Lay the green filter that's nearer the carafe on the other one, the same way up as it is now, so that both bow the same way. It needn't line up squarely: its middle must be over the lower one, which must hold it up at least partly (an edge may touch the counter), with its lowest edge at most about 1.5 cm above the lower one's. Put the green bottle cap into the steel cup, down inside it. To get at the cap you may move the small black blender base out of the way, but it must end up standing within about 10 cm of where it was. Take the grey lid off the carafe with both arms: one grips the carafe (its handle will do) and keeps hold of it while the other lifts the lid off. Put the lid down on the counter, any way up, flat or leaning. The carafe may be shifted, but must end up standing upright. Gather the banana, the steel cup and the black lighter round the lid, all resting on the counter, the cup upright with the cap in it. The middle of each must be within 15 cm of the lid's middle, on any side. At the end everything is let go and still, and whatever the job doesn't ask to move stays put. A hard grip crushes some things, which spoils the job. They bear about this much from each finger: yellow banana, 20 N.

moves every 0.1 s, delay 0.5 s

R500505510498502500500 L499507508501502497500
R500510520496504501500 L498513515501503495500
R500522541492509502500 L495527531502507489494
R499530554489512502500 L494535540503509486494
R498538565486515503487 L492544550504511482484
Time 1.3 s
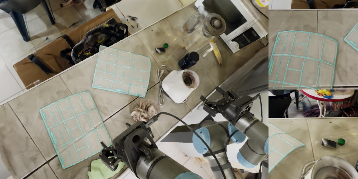C568 R637673302467558575587488547087 L527647254470587540580500560088

R498538567485515504487 L492546552505511482489
R496540567483516505488 L491548554505511481490
R495539567482517505500 L492547554505511481500
R492541565479519505493 L491547554504512481490
R491543563478519506493 L491545555505512482490
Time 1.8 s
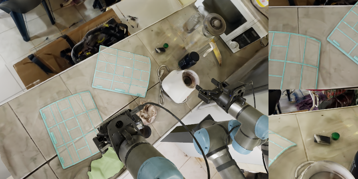C568 R636683320476566571593495536086 L525658268490588546584483551082

R489546561478520504486 L492546555505512482490
R488549559478520503493 L492546555505512481500
R487550558479521500483 L492546554504512481490
R487550557481520498490 L492545554505512481490
R488548554484519496489 L492545554505511481491
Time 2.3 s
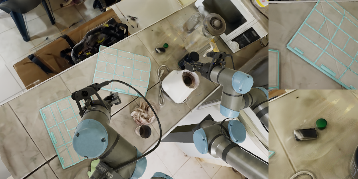C568 R633699347487582555599508511071 L521678290521584551583457535066

R489545551486517496500 L491546554505512481500
R492533537490513497500 L492546554504512481489
R495522525494509498500 L492546554504512481489
R498509510498504499500 L493541549504510483490
R499504504 L493538544504509485500
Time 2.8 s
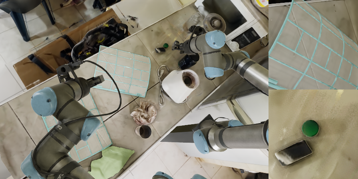C568 R627721374499596528597508476050 L517699314554568550571432516051

L495527532503507489500
L496521524502505492500
L499510511501503496500
L500505505
hold
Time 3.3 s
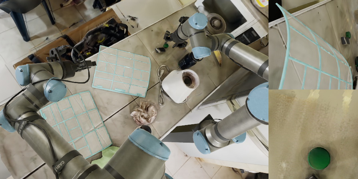C568 R624733387507598516592500461050 L513719338578545542550414500040

hold
hold
R501507505 L506509502
R502513510 L511517504500499500500
R504523513 L517525507
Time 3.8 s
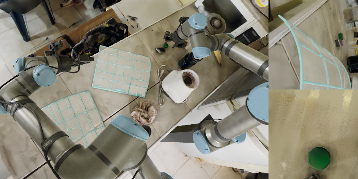C568 R624733387507598516592500461050 L511725345585537538542409494040

R504527514 L520525508500498500500
R504528510 L523519509
R503525506 L524512508
R502516503 L518504507
R501511502 L513501505
R501505501499500500460 L506499503500500500460
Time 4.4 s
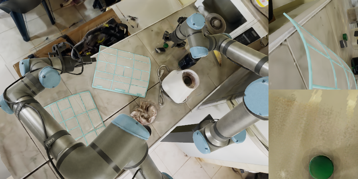C568 R625738390507598516592500461050 L515731347584537539542409494040

R501504501499500500460 L504499502500500500460
R500502501499500500460 L501498501500500500461
R500501501500500500467 L501498501500500500476
R500500500500500500471 L500499500500500500488
R500500500500500500471 L500499500500500500488
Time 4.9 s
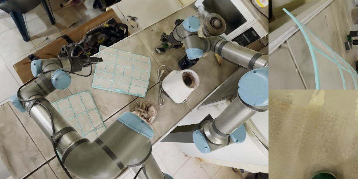C568 R626747393507598516592500461048 L524736350584537540542409495040

R500492499500500500471 L500499500500500500489
R500484498
R499469498 L500490500500500499490
R498460499 L500481500
R498464499 L500466500500500497490
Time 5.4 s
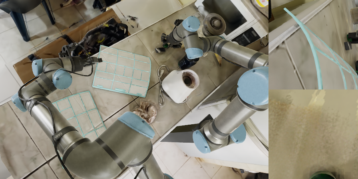C568 R626747393507598516592500461029 L524736351584537540542409495012

R499475499 L499459500500499497490
R499489500 L499447500500499496491
R500494501 L499442500500500497493
R500498501 L499439500500500497494
L498442500500500497500
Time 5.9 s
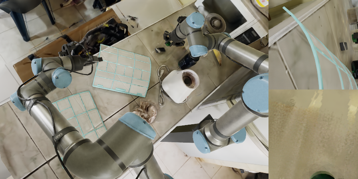C568 R625735392507599516592500461029 L524730351585536539540409495010

L499457500
L498470501
L499488500
L499494500
hold
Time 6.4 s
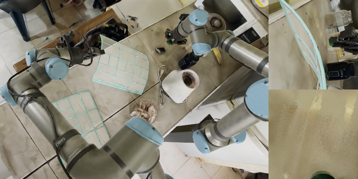C568 R625733391507599516592500461029 L524707351586531539536407496004

hold
hold
R496497491 L494498491500502500497
R491495481498500500490 L488496483500505501497
R482491459497500501490 L476491465499512503497
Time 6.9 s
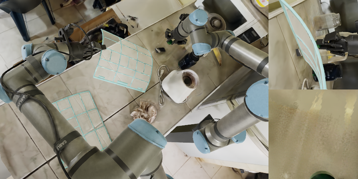C568 R625732391507598516592500461029 L524697351587530540535406496004

R477488445496500501490 L469490454498516504497
R472485432496500502490 L463486443497521504497
R472484431496501501490 L462484441497522503497
R472485429497501502490 L461483439499524503497
R473485429497500501490 L461484439501525502498
R473486428497500501490 L461487439504525503498
R473486428 L460488439506525504498
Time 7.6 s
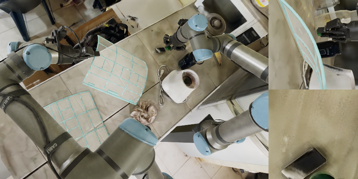C568 R618728373506599512592499461029 L514693335591534522537408491003

R474487428498500501490 L463492444509522505498
R475487428 L466495450510520505498
R476488427 L474511464509515504498
R476488427499500501490 L479523473507511504498
R477489427 L488538489504506502498
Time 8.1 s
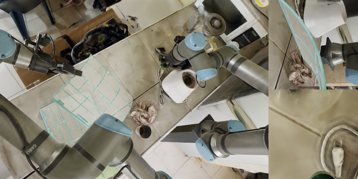C568 R608721344505600508592499460029 L499685309592539490536410476003

R477489427498500501490 L492543497502503501498
R477490426498499501490 L496546504
R477489427 L497548505
R476489428498499502490 L497544505
R476488428497500501490 L498541505
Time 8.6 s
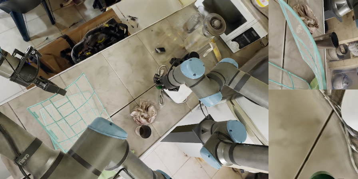C568 R596714308503600506592500460029 L486691290583548473533417455003

R477489431497500501490 L498536504500500500508
R478490435498500501490 L499533504500500500507
R484494453 L499530503500500500507
R489497468 L499529503
R495499487 L499528503500500500507
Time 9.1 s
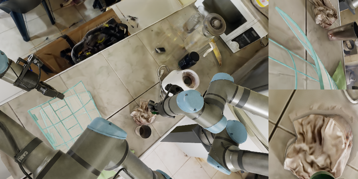C568 R586709275501600502592500461029 L484710292583549473533418454006

R498500494 L499528503500500500507
L500522502500500500506
L500516502
L501508501
L501505501
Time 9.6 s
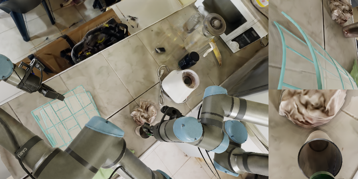C568 R580706255500600501592500461029 L483723293583549473534418454014

L501502500
L501502500
L501502500
hold
hold
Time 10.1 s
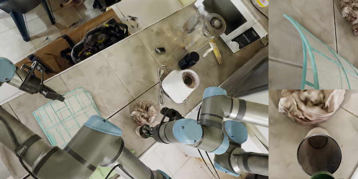C568 R580706255500600501592500461029 L482729294583550473534418454021

R501512504
R502524508499500500490
R503535510
R503537509
R502529505
R502519502
R501508499500500500517
R501505499500500500517
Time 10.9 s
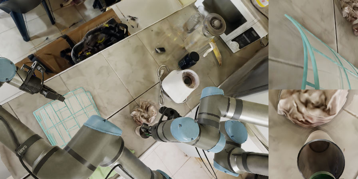C568 R580711257500600500592500461029 L482729294583549473534418454021

R500502499500500500517
R501502499500500500509
hold
hold
hold
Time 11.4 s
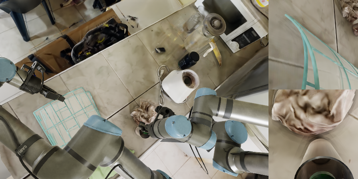C568 R580721258500600500592500461036 L482730294583549473534418454021

hold
hold
hold
R500489501 L492495503
R500478501 L483490506
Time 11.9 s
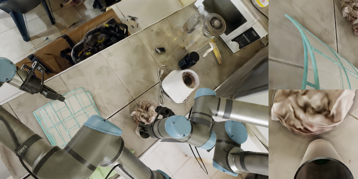C568 R581722258500600500592500461046 L482730294583549473534418454021

R511470515500504501500 L479486510500498501500
R522472527500507501500 L481486512500496501500
R538475545500512502500 L501490522498489502500
R544477551500514502500 L517495531497483502500
R550479557500517503500 L537496542496475503500
R550480557500518502500 L545492549496471504500
R551483557499520502500 L553489551496468503507
R551484557499521502500 L555487550496469503507
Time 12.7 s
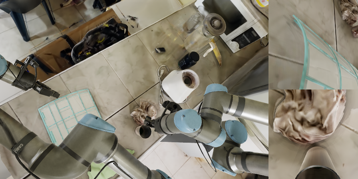C568 R587711266499600500589501454046 L476725299583550477537418456021

R551487557499522502500 L558484547497471501513
R552488557499523502500 L560482544497473501507
R552490557498525501500 L562480540498475499506
R553492557498527502500 L562479538498477498500
R553494558498528501500 L564477536499480497506
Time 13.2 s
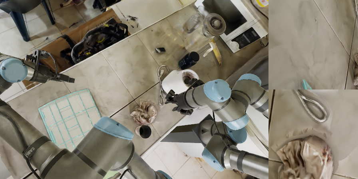C568 R610702293495600500571504430046 L496723320584553511554418483027

R553496558499529502500 L564476534499481496506
R553499557499530501509 L565475531500484495505
R554501557499531502509 L565475529500486494500
R554503558499532502508 L567474528501489493508
R554504558499532502500 L567474527502490493509
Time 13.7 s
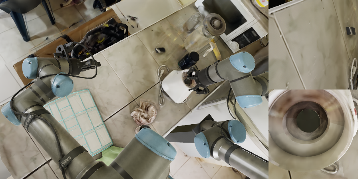C568 R633698320492600500538503408046 L524716339575553540554417509034

R554507557500532502500 L567474526503492491508
R555508556500532503500 L568475525503494491500
R555509556501531504500 L568477525504496489500
R555509556501531504500 L568478526504497489500
R552509553501529503500 L567478527505500487508
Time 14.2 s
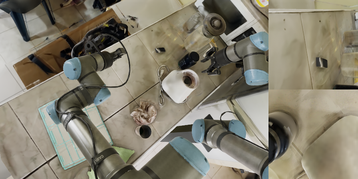C568 R657698346490599503490502401055 L554705354569546556543412519048

R549509550501528503500 L568478528506502486508
R536507537501520502500 L568480529507503485507
R525505525500513502500 L568481529508503485500
R511502511500505501500 L563482528507504486500
R506500505 L559484525507504487500
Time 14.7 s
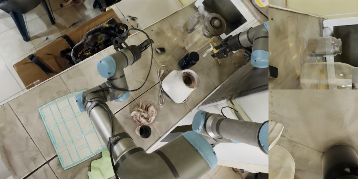C568 R681702372488599509444501417055 L585695366571531563527405516048

L542488518505503490500
L529492513503501493500
L511496506
L505498502
hold
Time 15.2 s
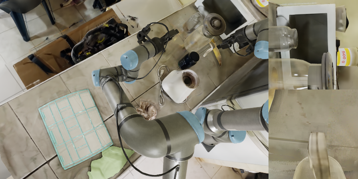C568 R691704383488598512429500430055 L614686379579506561506400503056

hold
L499498500
L499498500
L499498500
L500498500
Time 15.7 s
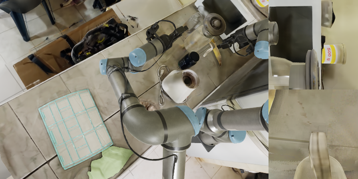C568 R691704383488598512429500430055 L621685383580500561499400501056

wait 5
R500510501500498500500
R500519502500496500500
R499533503500495500500
R498539504500495500500
R497538503
R496532503
R496521502
R497514501
R498507500499500500460
R499505500499500500460
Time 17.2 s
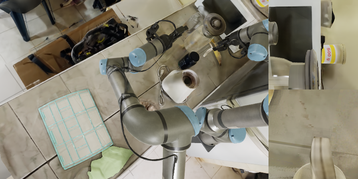C568 R691717384487598512433500426055 L621685383580500561499400501056

R499503500500500500460
R500501500500500500463
R500501500500500500470
R500501500500500500470
R500501500500500500470
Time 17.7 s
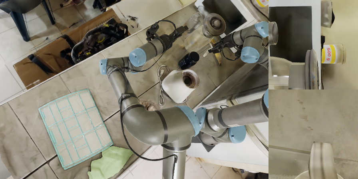C568 R690723384487599511433500426037 L621685383580500561499400501056

hold
hold
hold
R498501502500496500490
R497501504500491500490
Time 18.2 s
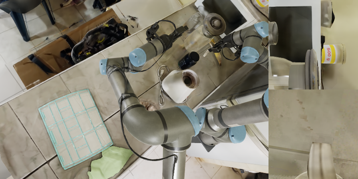C568 R690723385487598512433500426029 L621685383580500561499400501056

R495501508499484500490
R500500500500500500490
R500500500500500500490
R502500495500508500490
R500499500
hold
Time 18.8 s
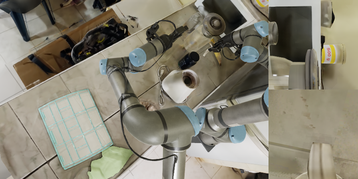C568 R689723385487599511437500422029 L621685383580500561499400501056

hold
hold
R498496501
R497492503
R496492506500494500490
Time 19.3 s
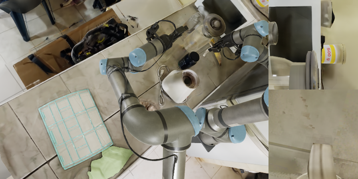C568 R689723385487599510437500422029 L621685383580500561499400501056

R496494509501488500490
R494497511501483500490
R493499512500481500490
R492499513500481500490
R492500512500481500490
R491500512500482501490
R490500513500482500490
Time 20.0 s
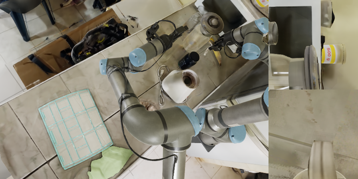C568 R688721387486599509447500415029 L621685383580500561499400501056

R490500513500483500490
R489500513500483500490
R490500512500483500490
R488500513500483500490
R488500512500484500490
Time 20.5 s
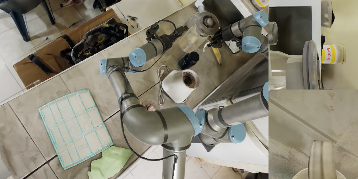C568 R684721393483599504474499403029 L621685383580500561499400500056

R488500513500485500490
R487500512500485500490
R487500512500484500490
R486500511500484500490
R486500512500485500490
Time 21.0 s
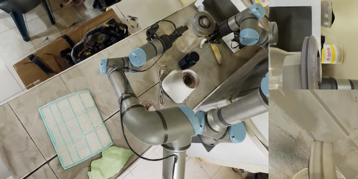C568 R679721398483599499500499400029 L621685383580500561499400500056

R485500512500486500490
R485500512500486501490
R485500510500485501490
R484500510500485500490
R487501509501488500490
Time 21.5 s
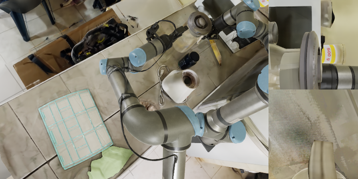C568 R673721403484599495525499403029 L621685383580500561499400500056

R491502508500491500490
R498504506500495500490
R501505504
R502504502
R501502501
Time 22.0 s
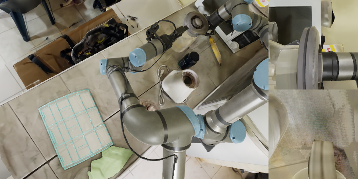C568 R666721408485599492546499411029 L621685383580500561499400500056

hold
hold
hold
L505505505
L510510511
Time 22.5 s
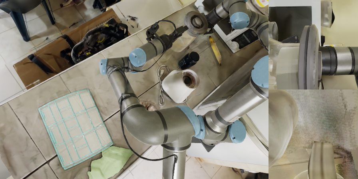C568 R665722409486599491549499413029 L621685383580500561499400500056

L517513516
L520511517
L521507516
L519504515
L514503511
L509503507
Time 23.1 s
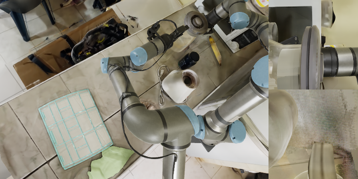C568 R665722409486599491549499413029 L624686385580500561500400500056

L504504504500501500460
L502503502500501500460
L501503501500500500460
L500503500500500500461
L500503500500500500476
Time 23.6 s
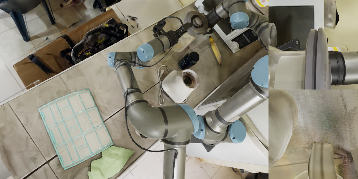C568 R665722409486599491549499413029 L632687392580500561500400500056

L500501500500500500486
L499503501499500500487
L499503501499500500488
L500493500
L500484500
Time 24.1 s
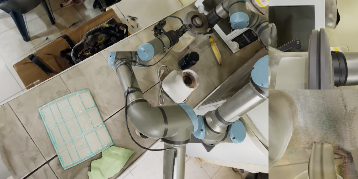C568 R665722409486599491549499413029 L633687392580499560500400499013

L500467500
L500457500
L500460499
L500470500
L500484500
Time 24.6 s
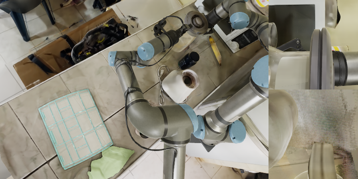C568 R665722409486599491549499413029 L632686392580500560500400501013

L500491500
L500496499
L500497499
L500497499
hold
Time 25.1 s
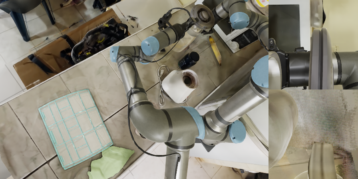C568 R665722409486599491549499413029 L632673392580500560500400501013

hold
hold
hold
L490502496500499501490
L481505491500499502490
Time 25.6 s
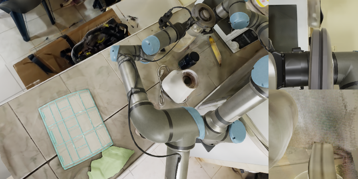C568 R665722409486599491549499413029 L632672392580500560500400500013

L462511481499498504490
L450516475498498506490
R500500500500500500515 L441525470496498507490
R500499500500500500515 L441531469495499507490
R500499500500500500515 L448543468493499507490
R500499500500500500508 L454550469492500508490
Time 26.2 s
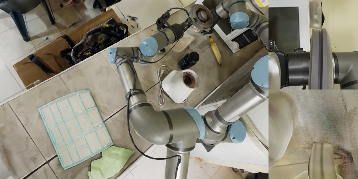C568 R665722409486599491549499413029 L627674389579502561502400501013

R502489501 L464558470491501509490
R503478502 L468561470491502510490
R506464503500501500500 L472562469492501510490
R507459503500502500500 L472560469493501511490
R510469502500508498500 L477556475495501509490
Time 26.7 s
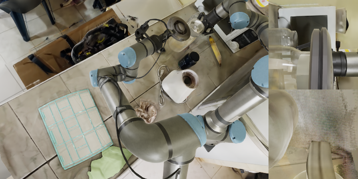C568 R665722409486599491549499413044 L604687376577515562512401509013

R510484501499512496500 L483552481496501507490
R516499499498521493500 L491546491498500503490
R520503499497526492500 L496543496
R526508498497530491500 L499533500498500502514
R528511497496530491500 L499526499496500504500
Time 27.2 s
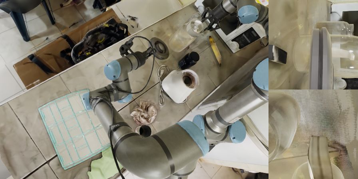C568 R668708411486599492547499412044 L589717360574536556529407522013

R531516496496531490500 L498517499494500507521
R532519496495531490500 L498512499493500509513
R534521495496531490511 L497508498493500510529
R535522495496530490511 L496508497494500510522
R535523495496530490510 L491506494496500507521
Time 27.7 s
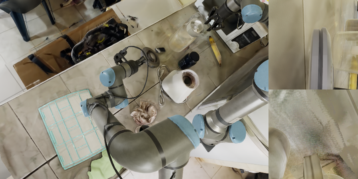C568 R677709410495600492508492401044 L586734358572542555533409525021

R535524495495531490500 L487504491497501504509
R534524494495531491500 L486501490
R535523494496531490500 L488501492
R533523494496530490500 L494501496
R532522494496531490500 L498501498
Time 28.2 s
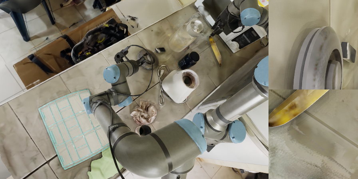C568 R691717409505599487464489407055 L585738357566555551544417533051

R528519495496529492500
R526517494496527492500
R519513496497519494500
R513510497498513496500
R506505499499506499500
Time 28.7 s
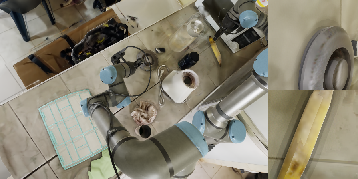C568 R706727407511596476423493436055 L580739353565558549546418534055

R502502499
hold
hold
hold
hold
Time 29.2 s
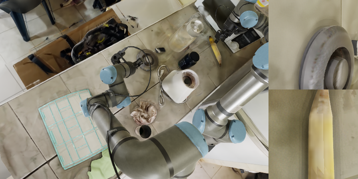C568 R716733405511594468406500466055 L580739353565558549546418535055

hold
R501512496 L492494495
R502523492 L485487489
R504532488 L478477472498500503500
R504532488 L478473459496499506500
R504524491 L488475441492499512507
R502516494 L498479432489500516507
R502507497500500499475 L506482424487501519517
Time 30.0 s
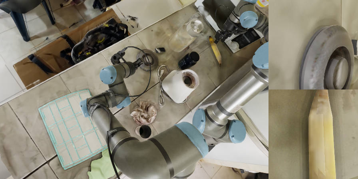C568 R716736404511594468406500466055 L578737351566558549546418535055

R501504498499500499475 L507482424487500519511
R501502499499500499477 L507483424487500518510
R499501500500500500491 L507482424487500518500
L507482424487500518510
L507482424487500519510
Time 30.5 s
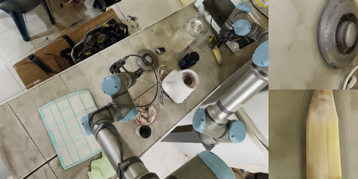C568 R717746401511594468406500466053 L574727326553575540560433545063

R500491501 L507482424486500519509
R499483502 L507481424486500519500
R499469506 L506482428487500518505
R498461507 L505484433489500516506
R498465507 L504489451492500512505
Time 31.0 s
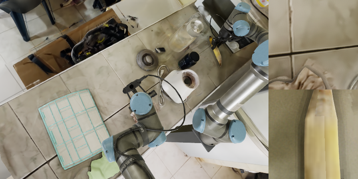C568 R717746400512594468406500467029 L578719291529593522574464556083

R498475505 L503492466494500508500
R499489503 L501497485497500504500
R500494502 L500498493
hold
hold
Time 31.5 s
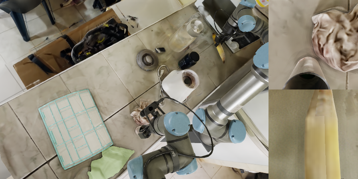C568 R717734402512594468406500467029 L582711259503600503580496560088

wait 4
R493492498 L499510503
R486483496 L498520505
R471466491 L497534506
R462455488 L496540506
R453446486 L496539504
R452445486 L498534502
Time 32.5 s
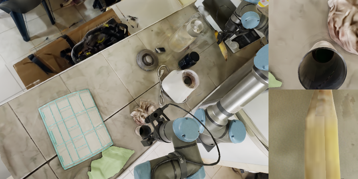C568 R716731403512594468406500467029 L582710256500600501580500560088

R448445485500500501500 L499522500
R447447485 L500515499
R443451485 L500507499500500500460
R441454485 L500505499499500500460
R437461483 L499502500499500500460
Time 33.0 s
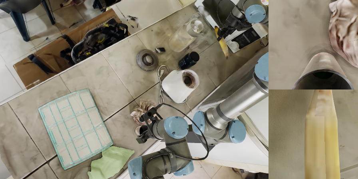C568 R699711397512594468406500467029 L581726258500600501580500560088

R435466483 L500501500500500500460
R431477482 L500500500500500500460
R428483482 L500500500500500500460
R427498480 L500492500500500500460
R427507481 L500483501
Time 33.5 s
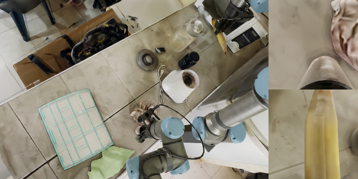C568 R673689390511594468406500467029 L581730258500600500580500560064

R429522480 L500469501
R431528480 L500462501
R434535479 L500466501
R436538479499500499500 L500476501
R438543478 L500489500
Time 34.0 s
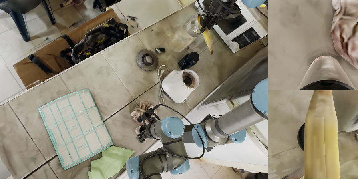C568 R641683381511594469406500467029 L581728258500600500580500560064

R439544478 L500495500
R441546477
R441547477
R443548477
R443548477
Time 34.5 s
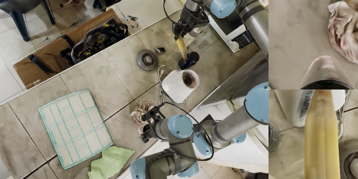C568 R610697371511594469406500467029 L581715258500600500580500560064

R444548476
R444548477
R457548483
R469549487
R487544493
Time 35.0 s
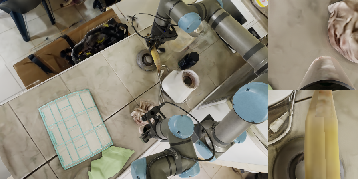C568 R584717361511594468406500467029 L581715258500600500580500560064

R495540496
R501527499
R501519499
R502510499499500500522
R502507499499500500522
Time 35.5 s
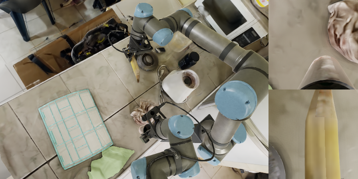C568 R565738353511594468406500467029 L581715258500600500580500560064

R502504499499500500521
R501504499500500499509
R501504499
R501503500
hold
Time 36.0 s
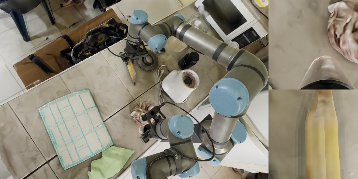C568 R565745353511594468406500466043 L581715258500600500580500560064

hold
hold
hold
R500489501 L501494510
R499478503 L502489519
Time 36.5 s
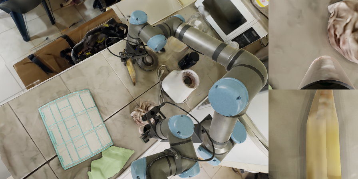C568 R566746353512594468406500466051 L581715258500600500580500560064

R499457514500501502500 L505484542499499500490
R500445523500502504500 L508484556
R506442541499503509500 L511489572
R511447551499504513500 L511495574
R514454556499504515500 L512503576499501499490
R513456552499504514500 L512506576
R510467538500503509500 L513511575
R507477527500502506500 L513513575
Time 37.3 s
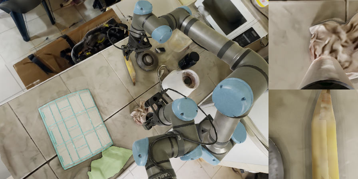C568 R566729360507594467405496468051 L583709278500600500579500561064

R503491511 L513514571
R501495506 L513514566
L510522549501500500490
L508530535
L504536515
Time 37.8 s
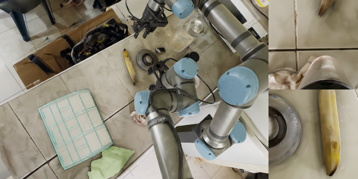C568 R571713380489593465406479474051 L587712313500600499580500560064

L503535507
L501526499
L501518499
L501509499499500500521
L501506499499500500521
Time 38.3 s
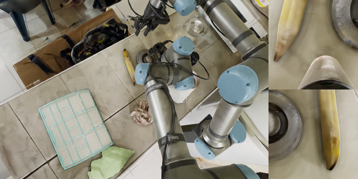C568 R571712381488593465406478474051 L591722334500600500580500560064

L501503499499500500521
L500501500500500500515
hold
hold
hold
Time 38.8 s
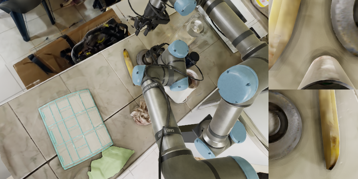C568 R571711382488593465406478474051 L591729334500600500580500560071

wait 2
L500492499
L500482500
L500460501
L500445502
L500438502
L500441502
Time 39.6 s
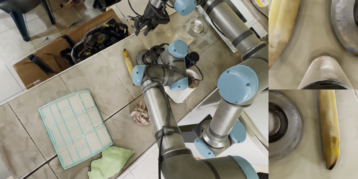C568 R571711382488593465406478474051 L591729334500600500580500560085

L500456501
L500469501
L500486501
L500492501
L500497500
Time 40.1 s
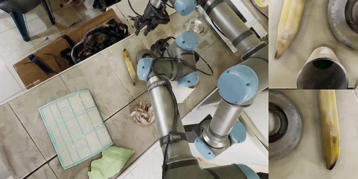C568 R571711382488593465406478474051 L591708334500600499580500560085

L500497500
L500498501
L500498501
L500498501
hold
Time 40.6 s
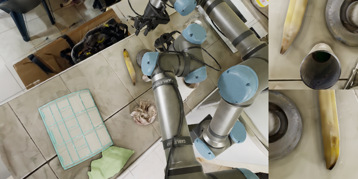C568 R571711382488593465406478474051 L591701334500600500580500560085

hold
hold
hold
hold
hold
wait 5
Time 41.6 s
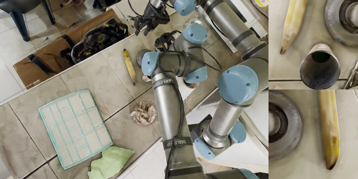C568 R571711382488593465406478474051 L591701334500600500580500560085

hold
hold
hold
hold
hold
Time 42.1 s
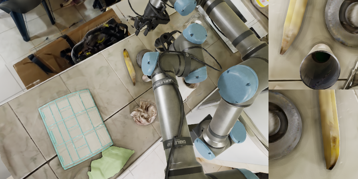C568 R571711382488593465406478474051 L591701334500600500580500560085

done
